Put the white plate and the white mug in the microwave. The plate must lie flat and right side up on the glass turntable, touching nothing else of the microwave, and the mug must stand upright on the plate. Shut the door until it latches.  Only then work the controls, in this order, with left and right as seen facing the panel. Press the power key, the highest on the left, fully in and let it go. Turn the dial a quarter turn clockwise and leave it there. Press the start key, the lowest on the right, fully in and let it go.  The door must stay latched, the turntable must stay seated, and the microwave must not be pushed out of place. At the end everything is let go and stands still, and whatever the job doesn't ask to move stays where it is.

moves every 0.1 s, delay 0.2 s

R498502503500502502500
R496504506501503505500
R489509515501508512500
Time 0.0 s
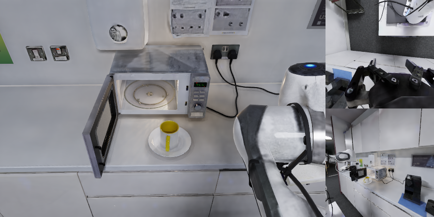C540 R586640340519598496402519494088e546584227

R484513523502513518500
R478518534503518526500
R475520543503522532500
R472522548503525535500
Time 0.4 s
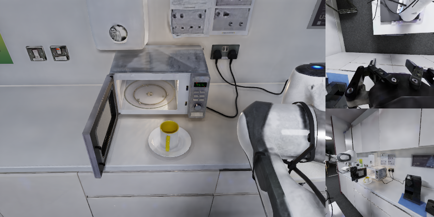C540 R582644344504600497400505503088e547581231

R471523552503526537500
R470523553503527537500
R470523553503527536500
R471523552505529534500
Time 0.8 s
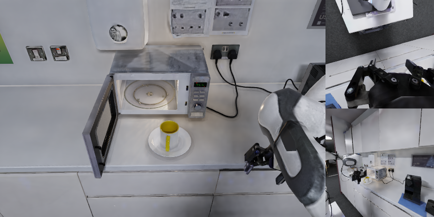C540 R572652357467594505409467526088e552576241

R470525551506531533500
R469526549507534530500
R469526547508535528500
R469525544509537524500
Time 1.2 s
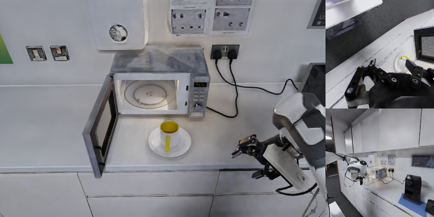C540 R565659371443580521432440543088e556573250

R470524542510538521500
R474521534509535515500
R478518526508531511500
R485511517506523507500
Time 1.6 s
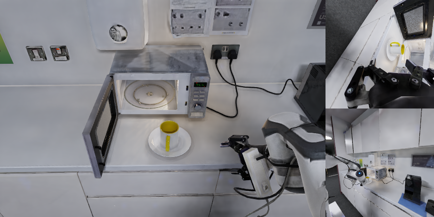C540 R556667386440561551469423555088e559572253

R489505511505517505500
R495500505504510503500
R499497502503505501500
R500497500502502500500
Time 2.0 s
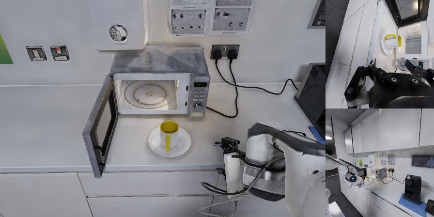C540 R551672392449554568489418556088e563572255

R500496500
R500496500
R500496500
R499496500
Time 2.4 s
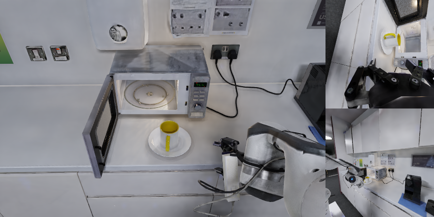C540 R551672392451553569490418556088e563572255

R499497499
R499498499
hold
hold
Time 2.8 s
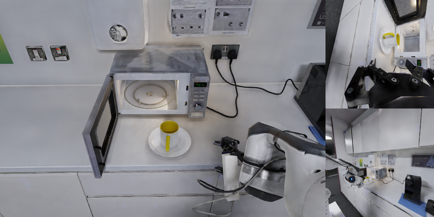C540 R551671392451552570491417555088e563573255

hold
hold
hold
hold
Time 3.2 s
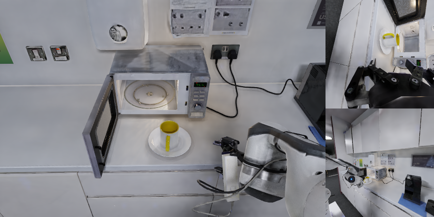C540 R551671392451552570491417555088e564573254

R498505503501500500460
R495508505502500500460
R487519511504499498460
R481529517505498497460
R477537523506498495460
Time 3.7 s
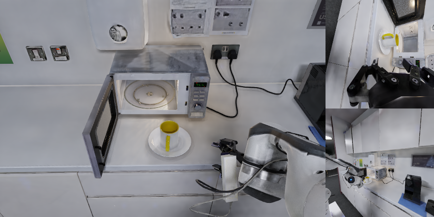C540 R549671393451550572491416553070e564573256

R476540529507497495469
R481537531506497495478
R482537533507497495488
R482538534507498495500
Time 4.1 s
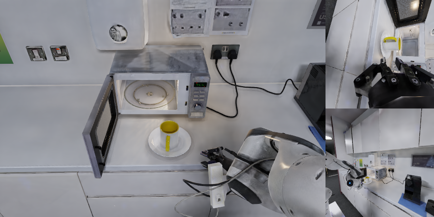C540 R540680396451545575488412545026e561570268

R483535532507498495500
R481537532507498495500
R479537532507497495500
R484530526505498496500
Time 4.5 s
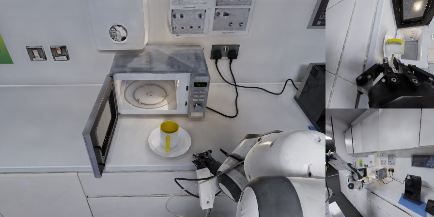C540 R535688402452541577485409539023e555570282

R487526524503498497500
R489520523503498498500
R490513523502499499500
R490510522
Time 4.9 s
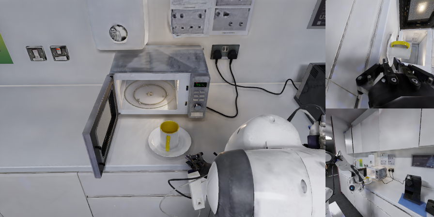C540 R530695407452539579481408534023e548572295

R490508521
R490507521
R492507517
R493507516
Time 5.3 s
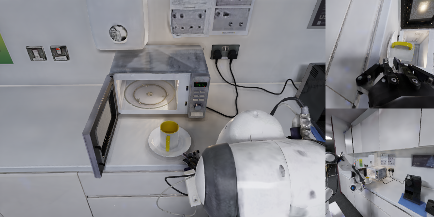C540 R527697411452538579480408533023e545573300

R493507515
R493507515
R494507513
R494507513
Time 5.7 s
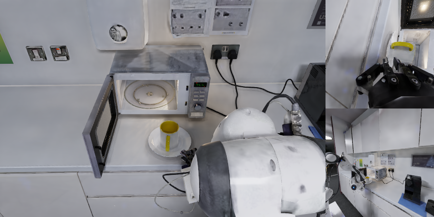C540 R526697414452538579480407532023e544574302

R494507513
R494507513
R494507511
R496507509
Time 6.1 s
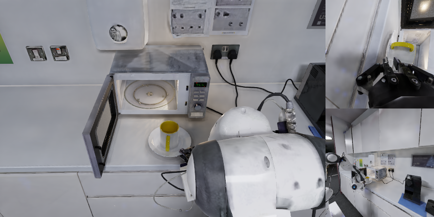C540 R524697417452538579479407532023e543575304

R496507507
R496507507
R496507507
R496507507
R496507506
R498507504
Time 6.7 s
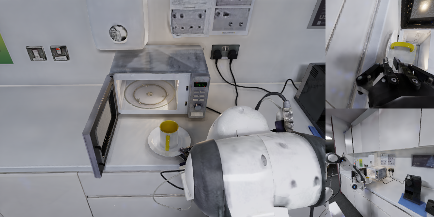C540 R524697418452538579480407531023e542575305

R499506502
R502502501
R503500499
R503500498
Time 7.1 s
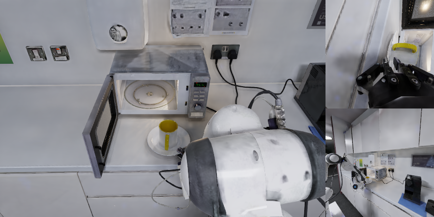C540 R522699419451538579480408533023e541576307

R503500498
R503500498
R503500498
R502500497
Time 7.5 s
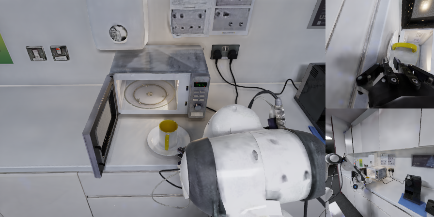C540 R523699419451538579481408533023e541576307

R501500497
R500500497
R499500497
R499500498500499499500
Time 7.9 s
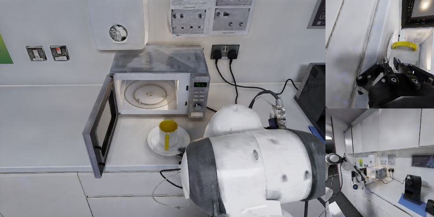C540 R523699419452538579481407533023e541576307

R498500500500498499500
R497500502
R496500504500496499500
R496500505500496499500
R495500506500495499500
R496500507500496499500
R496500507499497499500
R496500507
R496500507
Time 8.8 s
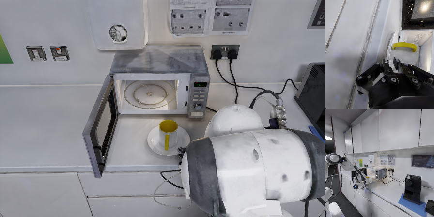C540 R523699419450538578479407532023e541576307

R497500507
R497500507
R498500505
R499501502
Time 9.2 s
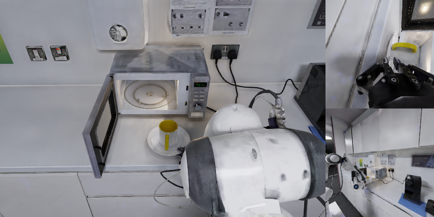C540 R522699420449538577479408532023e541576308

R500501500
hold
hold
R500501500500500500476
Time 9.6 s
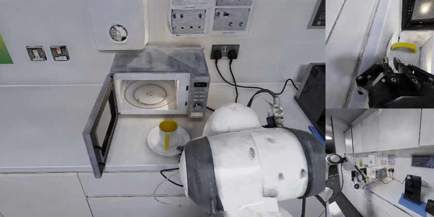C540 R522699421449539577478408532023e540577308

R500501499500500500476
R500500500500500500479
R499496501501500501489
R499493502
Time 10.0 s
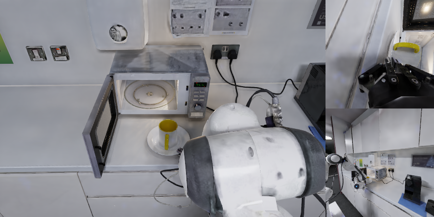C540 R522701421449540576478408533003e540577309

R499494501
R499494501
R499494501
R499495500
R499495500
R500496499
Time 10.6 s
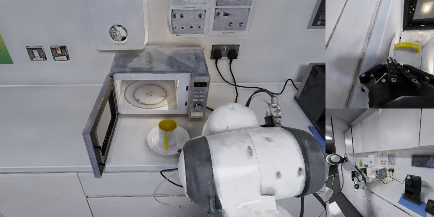C540 R522700421449540576478408533003e540577309

R501496497
R503497494
R506497488
R509498482
R514498474
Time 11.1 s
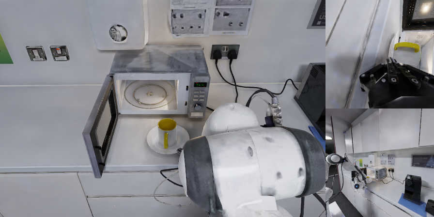C540 R522700421449539577478408532003e540577309

R518499466
R521500461
R522501458
R521502457
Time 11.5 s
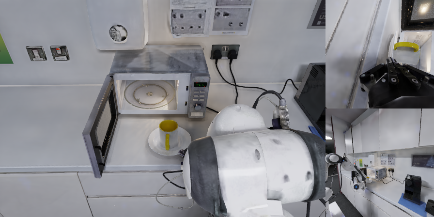C540 R524699418448538577480408532002e542576306

R520502456
R518503460
R516503463
R513503469
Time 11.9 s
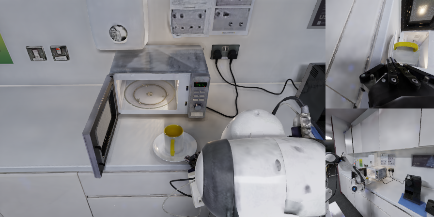C540 R530698408448538577480407532002e547573301

R510503474
R507504480
R505505485
R504506488
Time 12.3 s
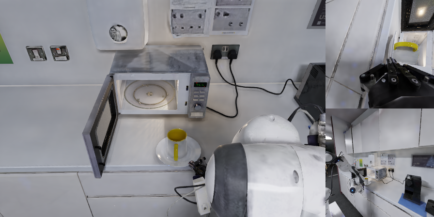C540 R533698403448538577480407532002e549572297

R504508489
R504509489500500498522
R504511489500500498522
R504511490500500498520
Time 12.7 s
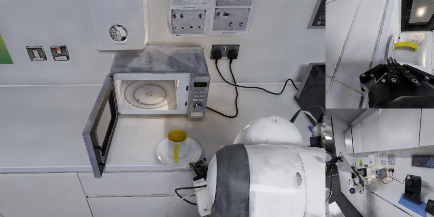C540 R533698403448538577480407532003e549572297

R504509494501500498510
R504507498502500499500
R503508500503500499500
R503509502504500500500
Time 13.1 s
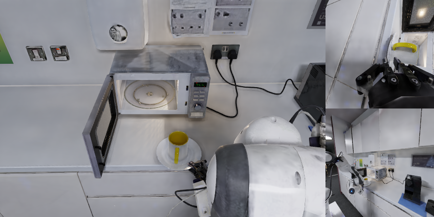C540 R532699401448538576480408533024e549572297

R502510504505501500500
R504510504504501500500
R505510505504502499500
R505510507504503499500
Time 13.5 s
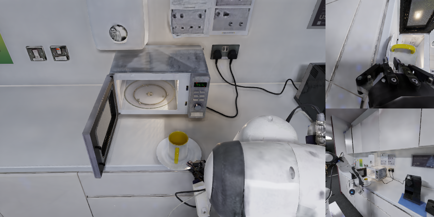C540 R531699402445534577482406529023e548573299

R507509507503503499500
R507509506502503498500
R508508504501503498500
R508507503501503498500
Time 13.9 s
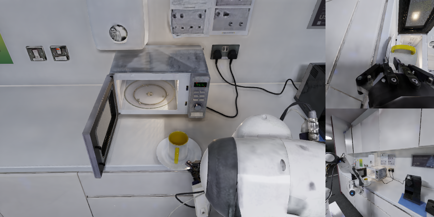C540 R530700403445531577484405526023e548574302

R507507503501503498500
R507507502501503498500
R506507502501502498500
R504505501
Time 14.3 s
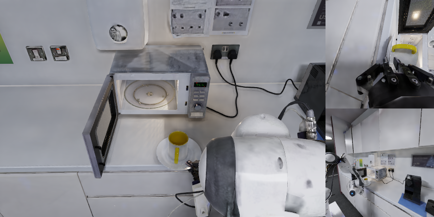C540 R531700403446531578484405526023e547574303

R503503501
R502501501
hold
hold
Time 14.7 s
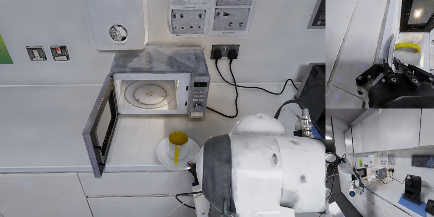C540 R532702404447531579482405526023e547575304

hold
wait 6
R500499499500500500476
R500499499500500500476
R500499499500500500480
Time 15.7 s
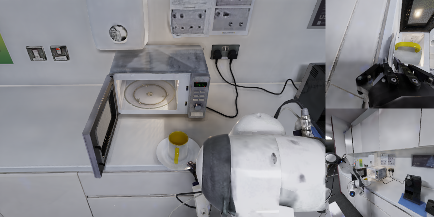C540 R532702404447531579482405526022e547575305

R499499499500500500489
hold
hold
hold
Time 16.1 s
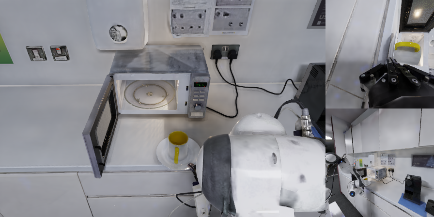C540 R532702404447531579483405525003e547574304

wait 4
R500496498
R500493498
R500483498
R499474499
R498465499
R497457500
R495456501502499503497
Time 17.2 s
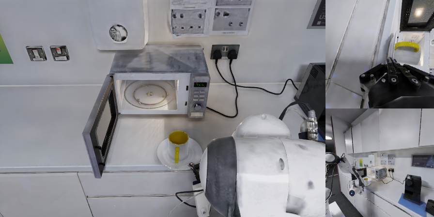C540 R533700403449533579481406527003e548573301

R494458502502499504497
R492464504503498505497
R492470504503498505497
R492475505503498505497
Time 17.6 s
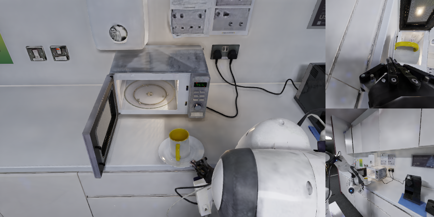C540 R534695403450536579479407529003e551571293

R493479505503498504497
R493479506503498504497
R493479507503498504497
R494480507503498504497
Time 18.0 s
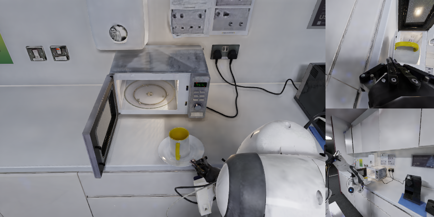C540 R534693402450535579480406529003e552571290

R496484507503499503497
R497490505502499502497
R499496503
R499501502
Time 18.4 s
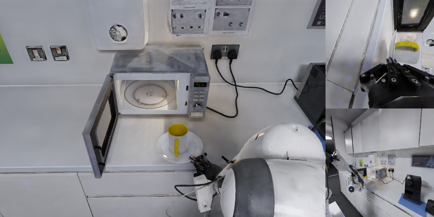C540 R532688403448532579482405527003e553570288

R500503501
R501504501
R501504501
R501504501
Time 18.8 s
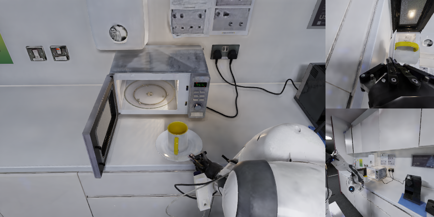C540 R532687403447531579483405526003e553570287

R501504501
R502503501
R502502502
R501501502
R501500501
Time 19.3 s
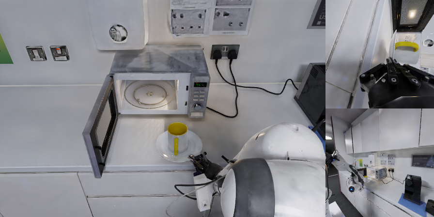C540 R532688403447531579483405526003e553570288

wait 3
R496498502
R493497504
R484495511
R477493518
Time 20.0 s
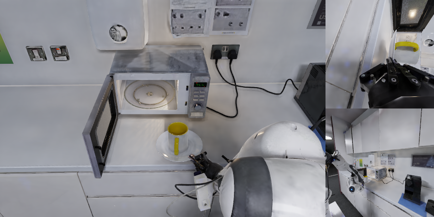C540 R532688404447531579482405526003e552570289

R467491528500500500497
R459491535
R453491545
R450492552497502499497
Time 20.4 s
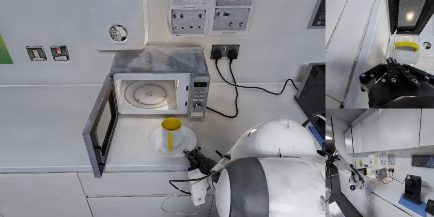C540 R525684408445529578482404523003e550571290

R453495559497503499497
R458498564497504499497
R467502569497506499497
R473505572497507499497
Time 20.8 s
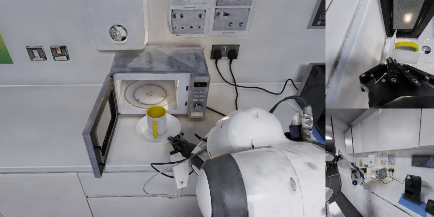C540 R508678424444529577482404522003e543573298

R481509575497508499497
R485511576497509499497
R489513578496510499497
R490514578496510500497
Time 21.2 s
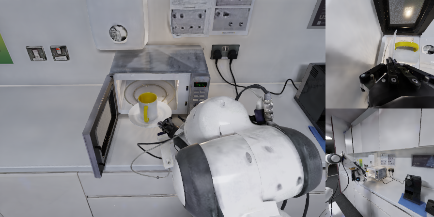C540 R501676440446529579483404523003e536577308

R491514577496509500497
R492514576497509500497
R495515573496507499497
R497515570496506499497
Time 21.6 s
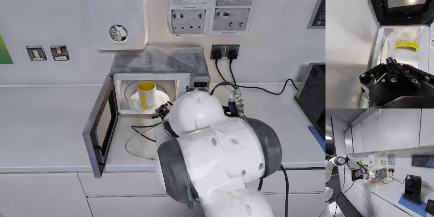C540 R498676461451529582484404525003e529586320

R500516565495505499497
R502516562495504499497
R504519551495504499497
R504521542495504499497
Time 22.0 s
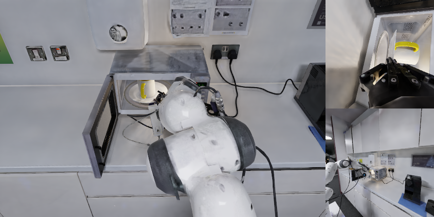C540 R496676479453531583483405527003e525596330

R504525530495504499497
R504527521495504499497
R504527514496504500497
R504526509496504500497
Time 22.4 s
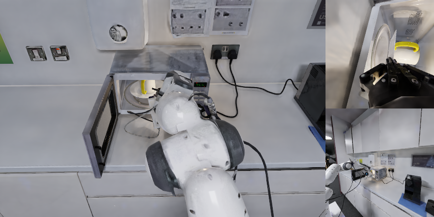C540 R495679489454535582481406529003e523605337

R505521507497504500497
R506516505497503500497
R506512505497503501497
R506511504497503501497
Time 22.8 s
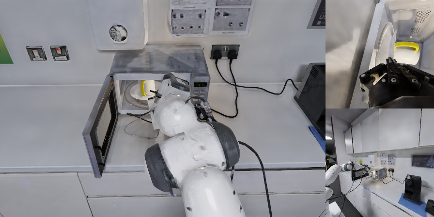C540 R495683491455536581481407531003e522609339

R506511503498504501497
R506512503498504501497
R505511503498503501497
R503508503
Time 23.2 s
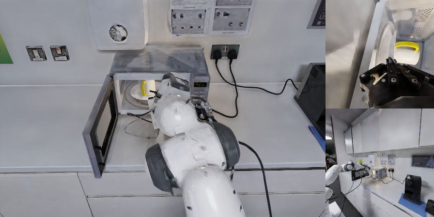C540 R495683491455537581481407532003e523609340

R502505501
R501505500
R501505498
R500505498
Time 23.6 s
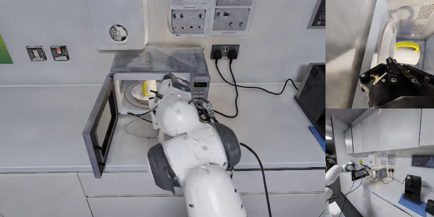C540 R496685492456537582482407533003e524611341

R501505498
R501504498
R501504498
R501504498
R501504498
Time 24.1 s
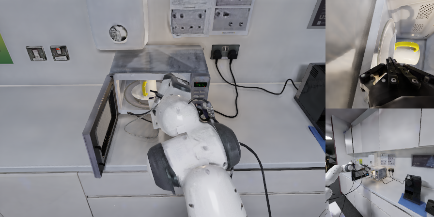C540 R496685492457537582483407533003e524611341

R501504498
R500503498
R500502498
R500502498
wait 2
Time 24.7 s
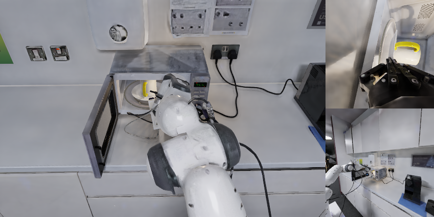C540 R496686492457538582483407534003e523611341

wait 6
R500500499499500498514
R500500499497500498500
R499500500495499497507
R498499501494499497500
R497497503494499498500
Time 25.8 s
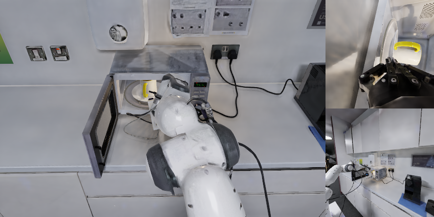C540 R496686492458540582481408535011e523611341

R497495505494499498500
R498494502496499499500
R500493499
R502493495
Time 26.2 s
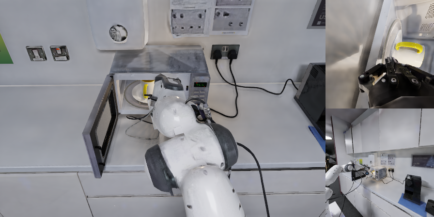C540 R497688491460547579477412541010e522611341

R504493491
R506492487
R507492483
R510488476
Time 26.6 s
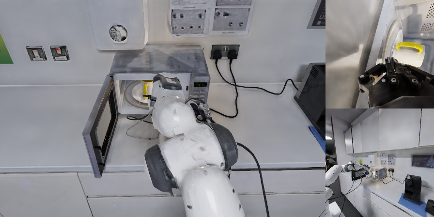C540 R498688490460548578477412542010e522610340

R512485471
R515481463499498501500
R517477457498496501500
R517470447495495500500
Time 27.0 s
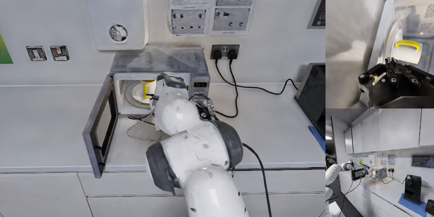C540 R501686486461548579477413543010e524605337

R517465438493493498500
R505459428490492497500
R493455421487492497500
R483457422487493496492
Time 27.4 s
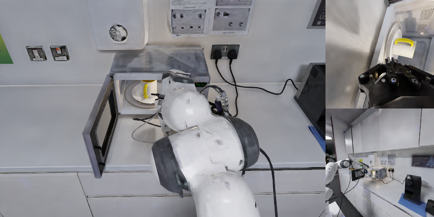C540 R507679474462553576473415546010e528593328

R478460426487493496492
R480471440490495497492
R486481453492496498500
R493492469494497499500
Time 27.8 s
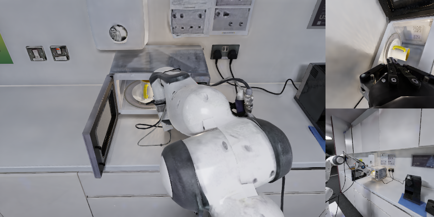C540 R504665455461564567465423554001e533580312

R498498481496498500500
R499501489497499500500
R498501494
R497500496
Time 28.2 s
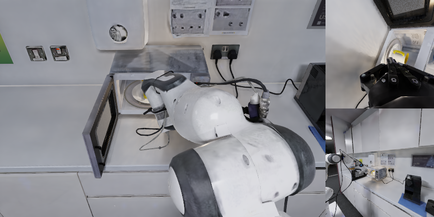C540 R503663448461566564464425556000e535576305

R497498497
R497498497
R497498497
R497498497
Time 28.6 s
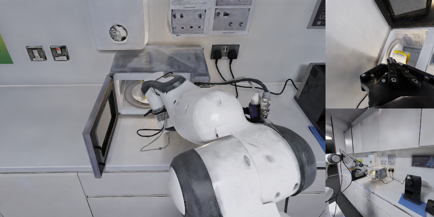C540 R503663447461567563464426557000e536576305

R498499498
R498500499
hold
hold
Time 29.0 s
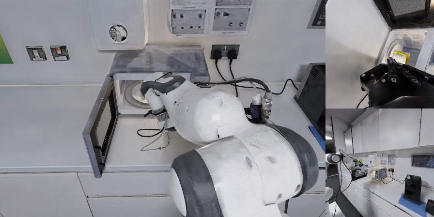C540 R503663447461567563464426557000e536575304

hold
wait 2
R496496498499499500500
R490492494499499499500
R476481484497497498500
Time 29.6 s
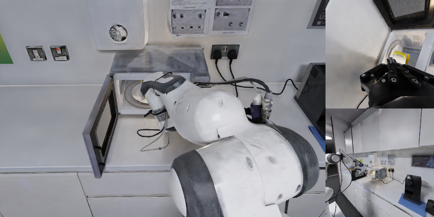C540 R502663446460567562464426557000e536575303

R463471474495496497500
R448460463493495496500
R439452455492495495500
R437448450491495495500
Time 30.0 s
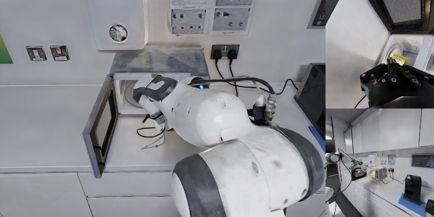C540 R493657442461572557458431558000e537574299

R438447449491495495500
R438448451491495495500
R436448455491495495500
R427454466493496495500
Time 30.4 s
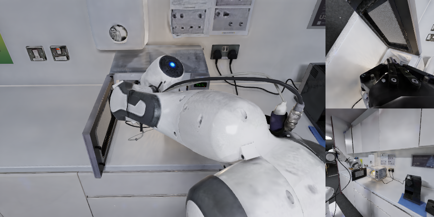C540 R474642426463580547449440561000e541571290

R419461476494496496500
R409476490496498497500
R403488502497499499500
R409510513
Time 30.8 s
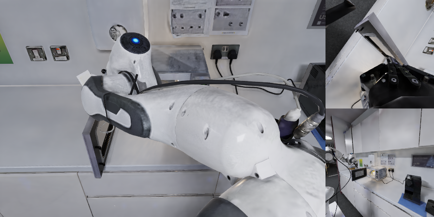C540 R456630414464584541444446563000e540570286

R416527518
R444546519
R467556517
R496546514
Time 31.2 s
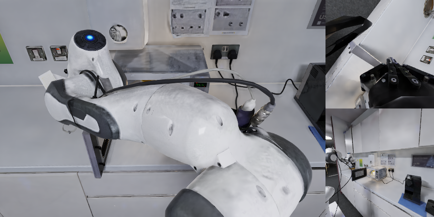C540 R433632411465586538443448564000e532573293

R518533508
R535515503
R544503498502499503500
R554500495500502506500
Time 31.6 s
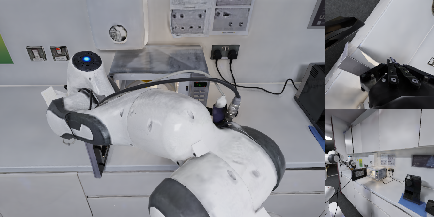C540 R432647415467586538443449565000e528575298

R559500495499506509500
R568502499498513515500
R576504503497518519500
R580505511496523522500
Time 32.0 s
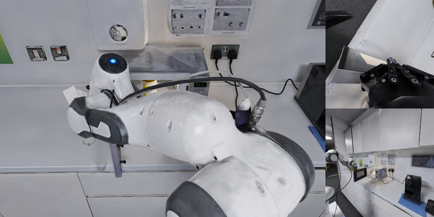C540 R451647416465585540452447570000e535572293

R581505517495525523500
R568503519496524522500
R554501519497522519500
R545501522498522518500
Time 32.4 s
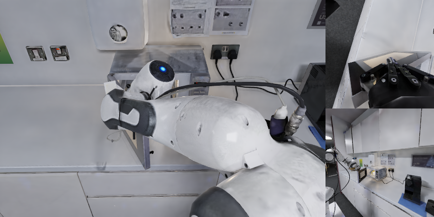C540 R473649420459580543479445581000e541570288

R541500524498523518500
R546501532497527520500
R552501538497530522500
R556503547497533523500
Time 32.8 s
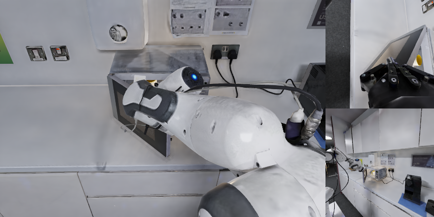C540 R490650427455574551513449585000e544570288

R557505555496534523500
R556508562496534522500
R555512566496535521500
R551514568497534520500
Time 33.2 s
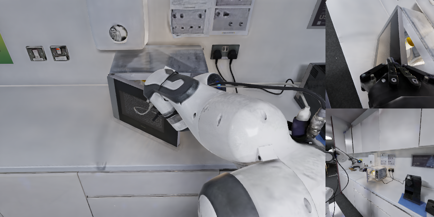C540 R504649436455566560546459579000e544571290

R547511569498533520500
R538507565499529517500
R533504561500525515500
R523502552501519510500
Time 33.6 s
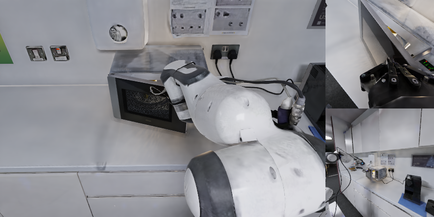C540 R519652451463561570575476561000e541574300

R516501545501513507500
R510501538502509504500
R508500534502507503500
R506501527502505502500
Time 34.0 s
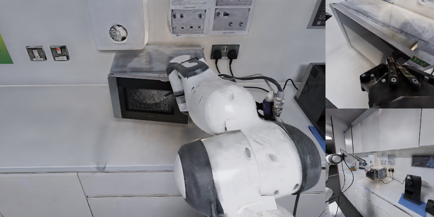C540 R526652462468559574586485549000e538577309

R504501521502504501500
R503501516501503501500
R502501513501503501500
R503500512501503501500
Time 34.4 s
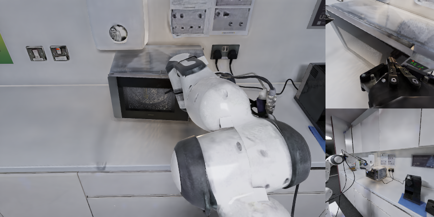C540 R527652466469559575587485547000e537579313

R503501512501503501500
R502501510
R502501509
R502501507
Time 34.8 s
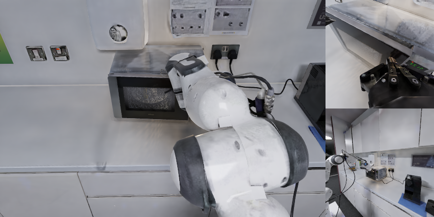C540 R527652468470558575588486546000e537580314

R502501505
R502501504
R502501503
R501501502
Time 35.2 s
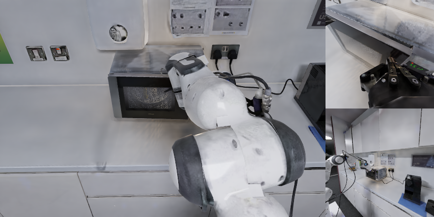C540 R527652469470558576588487545000e536581315

R501501502
R501501501
hold
R501500504
R501500507
R501500510
R501500513
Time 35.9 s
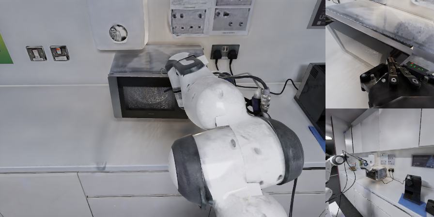C540 R527653469470558576589487544000e536581315

R501500515
R501500515
R501500512
R501500512
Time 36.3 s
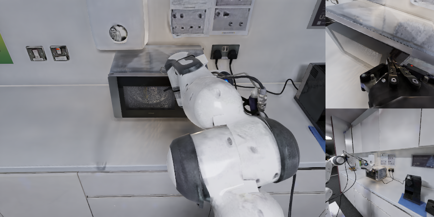C540 R527653471471557577589487544000e535582317

R502500507501500500500
R503501503501501501500
R507504493503504505500
R511507484504507508500
R519514483505510510500
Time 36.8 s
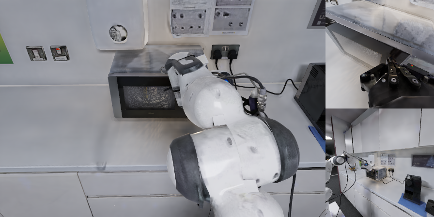C540 R527653471471557577590489542000e535582317

R524519482505510512500
R526522485505510512500
R527522488505509511500
R520517491505506509500
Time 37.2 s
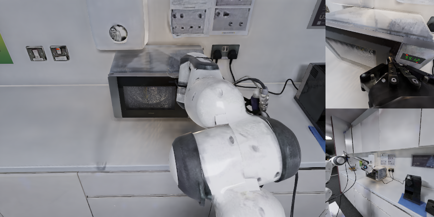C540 R534658470475549583595498530000e537583318

R514511492504504507500
R506505491503501504500
R499500490
R496497490501497500500
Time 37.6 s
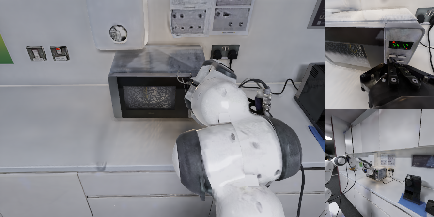C540 R541664470479544587598507520000e538584320

R496496489501497500500
R496496489501497499500
R496496489501497499500
R496496489
R497495490
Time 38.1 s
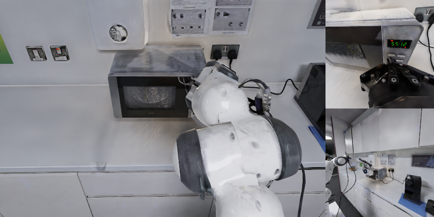C540 R542665470479543588598508520000e538584320

R498495492
R498496494
R499498497
hold
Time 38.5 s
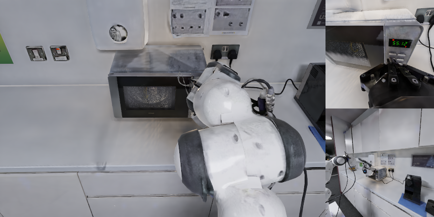C540 R541664468477542588597507522000e539583319

R499502501
R499502502
R499502502
R500501502
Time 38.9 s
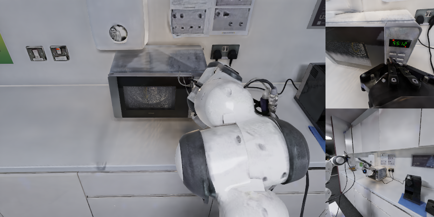C540 R541663467477542588597508522000e539582318

R501501503
R501501503
R501501503
R501501503
R501501505
R502501507
R502501509
R503501511
R503501513
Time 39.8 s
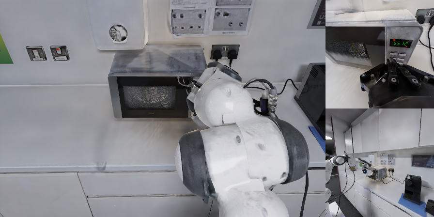C540 R540663468477542588597507522000e539582318

R503501513
R503501514
R502501514
R501502513
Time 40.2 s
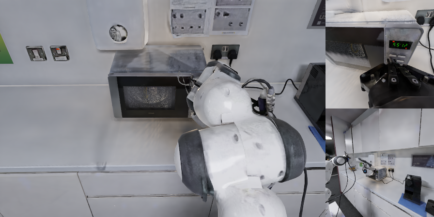C540 R541663469477542588597507522000e539583319

R501502513
R501502510
R501502508
R501501507
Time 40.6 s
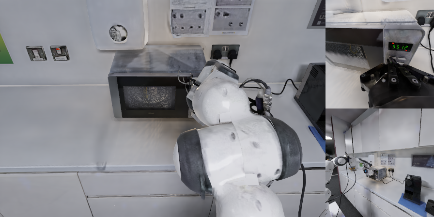C540 R541663472477542588597507522000e538584321

R501501507
R501501507
R501501507
R501501507
R501501507
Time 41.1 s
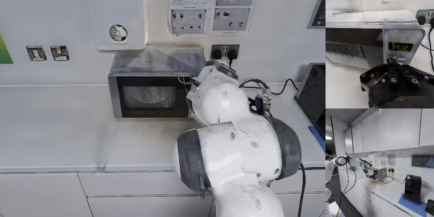C540 R541664472477542588597507522000e538584321

R501501507
R501501507
R501501507
R501501507
R501501507
R501500502
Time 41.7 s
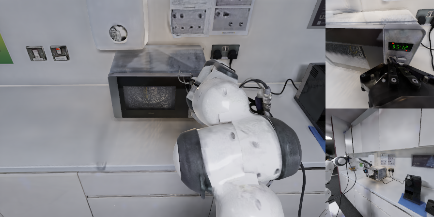C540 R541664472477542588597507522000e538584321

R501500496
R501500485
R501500473
R503512469502503502500
R506522467504505504500
R508534472506506506540
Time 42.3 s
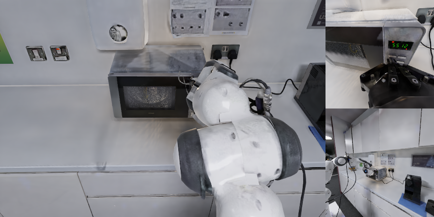C540 R541665470477543588597508521000e539584321

R511542478507507507540
R511538486506506505540
R510533494505505504540
R506521502504504502531
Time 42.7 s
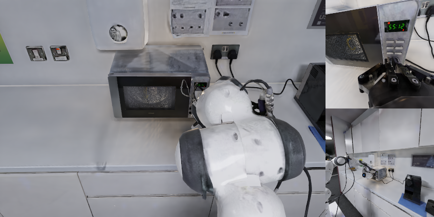C540 R543675465480537591598513516016e539584321

R505511508503503501522
R504503512503503500513
R504497516502502499500
R504496517502502499500
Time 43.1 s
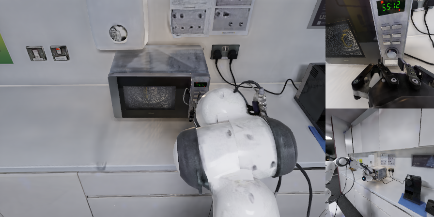C540 R544683466481535592598517514051e538587324

R505497516
R505499510
R505500506
R505500502500503500460
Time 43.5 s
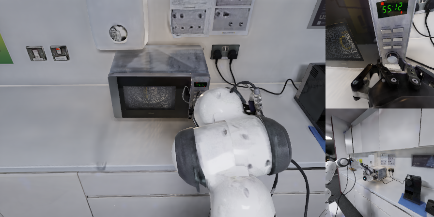C540 R544682470481533593598515515053e538589327

R504500500499503501460
R504499499499503501460
R504499498499503501460
R499499499500501501470
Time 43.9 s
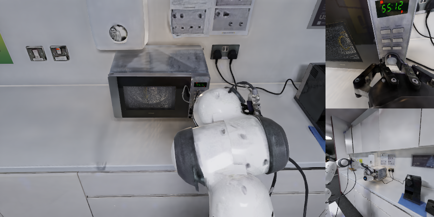C540 R545683472481533593598515514035e538590328

R499499499500501501470
R499499499500501501470
R499499499
R499499499
R499499499
R499499499
R499499499499502506490
R499499499499503511490
R499499499499503519490
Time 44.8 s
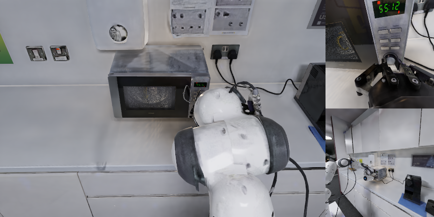C540 R546683472482533593598516514030e538590328

R498499499499504524490
R498499499498503531490
R498499498498503535490
R498499498497503539490
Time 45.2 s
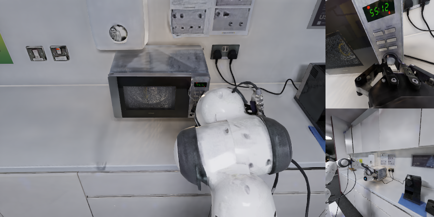C540 R546683472480531593594533509030e540590328

R498499498497503542490
R497499498496503544490
R497499498496503545490
R497498498495503545490
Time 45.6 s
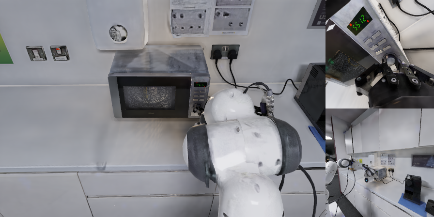C540 R545683472473525593575566503029e544590329

R497498498495502545490
R497498498494502544490
R497498498494501542490
R497498498495501538490
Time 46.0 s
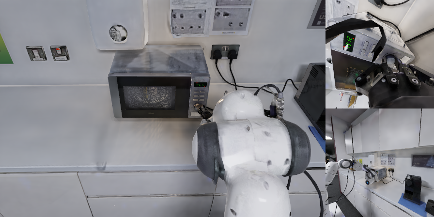C540 R545682472467516593538592497030e549591330

R497497498495500535490
R497497498496500529490
R497497498496499524490
R497497498498499516490
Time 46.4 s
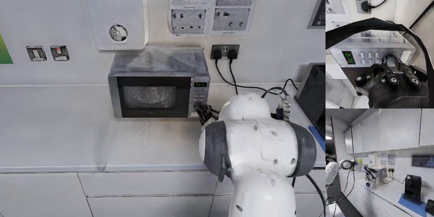C540 R545682472464508593501600492030e552593331

R497497498499499509490
R497497498499499504490
R497498498
R497498498
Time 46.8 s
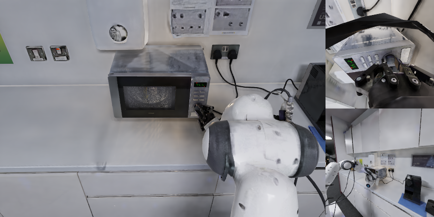C540 R545682472464505593485598489030e554593332

R497498498
R497498498
R497498498
R497498498
R497498498
R497498498
R497498498
R497498498
R497498498
R497498498
R497498498500499500517
R497498498500499500517
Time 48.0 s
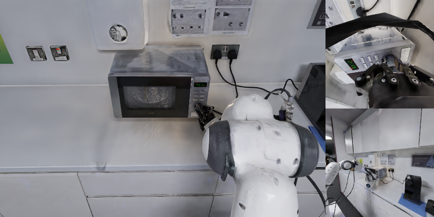C540 R545682472464505593484598489030e554593332

R497498498500499500517
R499498498500499500510
R502498498
R504499499
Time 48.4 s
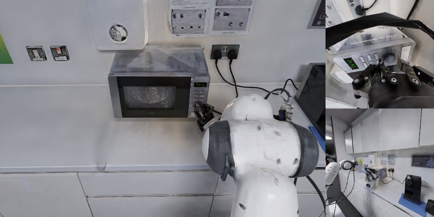C540 R544682472462505593483598488046e554593332

R504500499
R502501499
R501501499
hold
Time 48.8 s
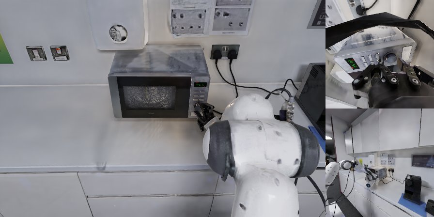C540 R544681472462504593483598488046e554593332

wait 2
R500501494
R500501489
R500501480
R500499473
R502493472500500495500
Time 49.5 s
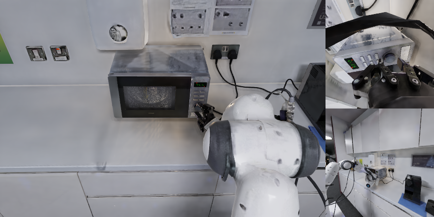C540 R544682471462505593483598488046e554593331

R503489474498501491500
R505481482496501486500
R506477489493501481500
R505476495491500479460
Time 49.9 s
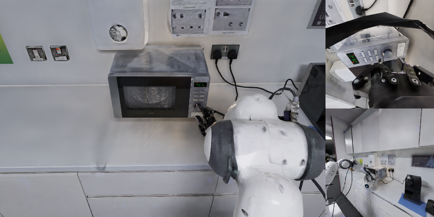C540 R546682464463509592488598485046e554588326

R502476499491500479460
R501482507493500484460
R500489515496500488466
R500497519498500493476
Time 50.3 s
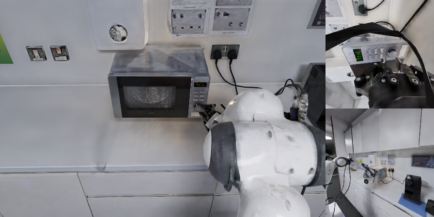C540 R547674462466524591507597477024e552583320

R500504521498500496486
R500507518
R499508515
R498508512
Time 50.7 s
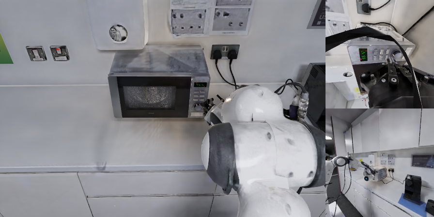C540 R548672464467526591512596477000e551583319

R498507510
R498506509
R498505509
R497504508
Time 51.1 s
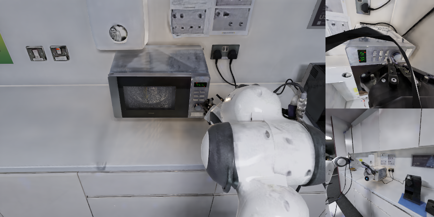C540 R548672466467527591513596476000e551584321

R498504506
R499502504
R501501502
hold
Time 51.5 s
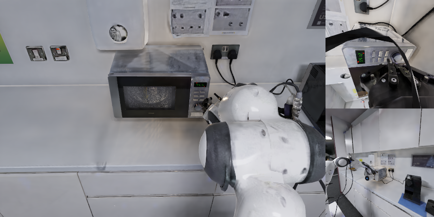C540 R547674468467528590513596475000e550585322

R501499499
R500499498
R500499498
R499499498
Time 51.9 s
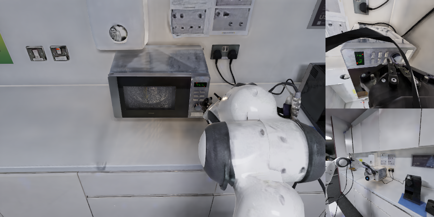C540 R547674468468528590513596475000e550585323

R500499498
R500499498
R499499498
R500499498
R500499500
R500499502
R500498504
R500498507
R500498509
R500500511
R500502512
R500504513
R499505513
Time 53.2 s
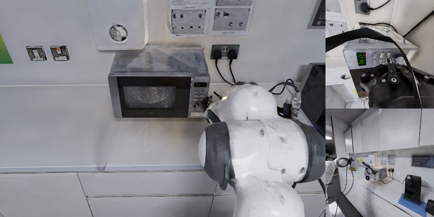C540 R547672470467528590513596475000e550585323

R499505513
R499505511
R499504509
R499504507
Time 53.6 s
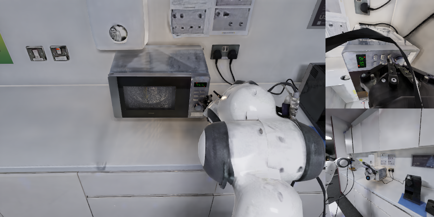C540 R548673472467528590513596475000e550586325

R498504506
R498504505
R499504505
R499504505
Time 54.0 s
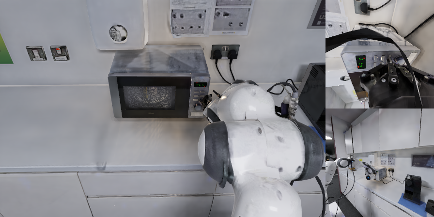C540 R548673472468528590513596475000e550587325

R499504505
R499504505
R499504505
R499504505
R499504505
R499504505
R499504505
R498504499
R498504493
R498502479
R498501465
R499491448
R499477436
R500465431503500500540
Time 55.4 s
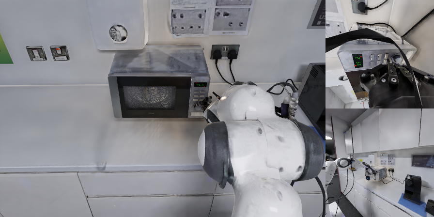C540 R547675469468530590513595473000e550586323

R501459428504500500540
R501464437505500500540
R500472447504500500540
R500482462504500500540
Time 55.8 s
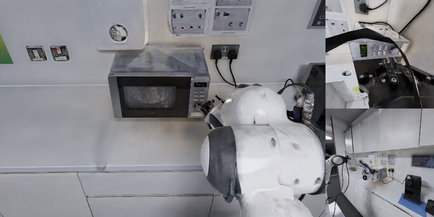C540 R547669456468531590513595472016e550579313

R500489474504499500540
R500494482503499500540
R501496486503499500539
R501496488504499500529
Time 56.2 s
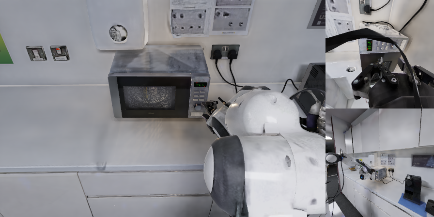C540 R547665448468530590512595472053e549574303

R501495489504499500520
R502494490503500500511
R502494492
R500495496
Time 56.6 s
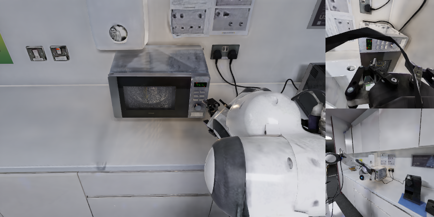C540 R547665446467529590513596474086e549574302

R499497499
hold
R499501502
R500502502
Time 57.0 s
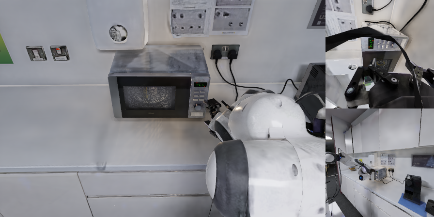C540 R548663444467528590513596475087e549573300

R501502502
R501502502
R501502502
R501502502
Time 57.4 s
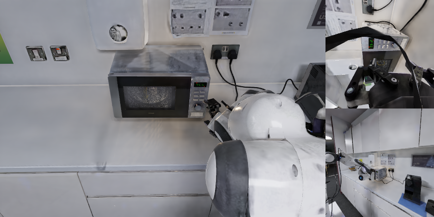C540 R547663444468527591512596475087e549573300

R500502502
R500502502
R500502502
R501502502
R501501502
R501500502
R500499503
R500499502
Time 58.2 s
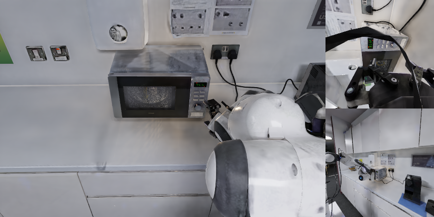C540 R548664444468528590512596475087e549573300

R500499502
hold
hold
hold
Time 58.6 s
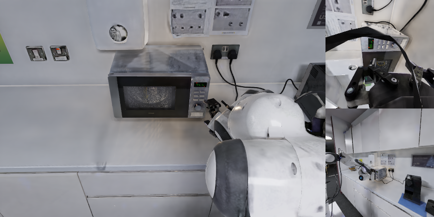C540 R548663444468527591512596475087e549573300

done
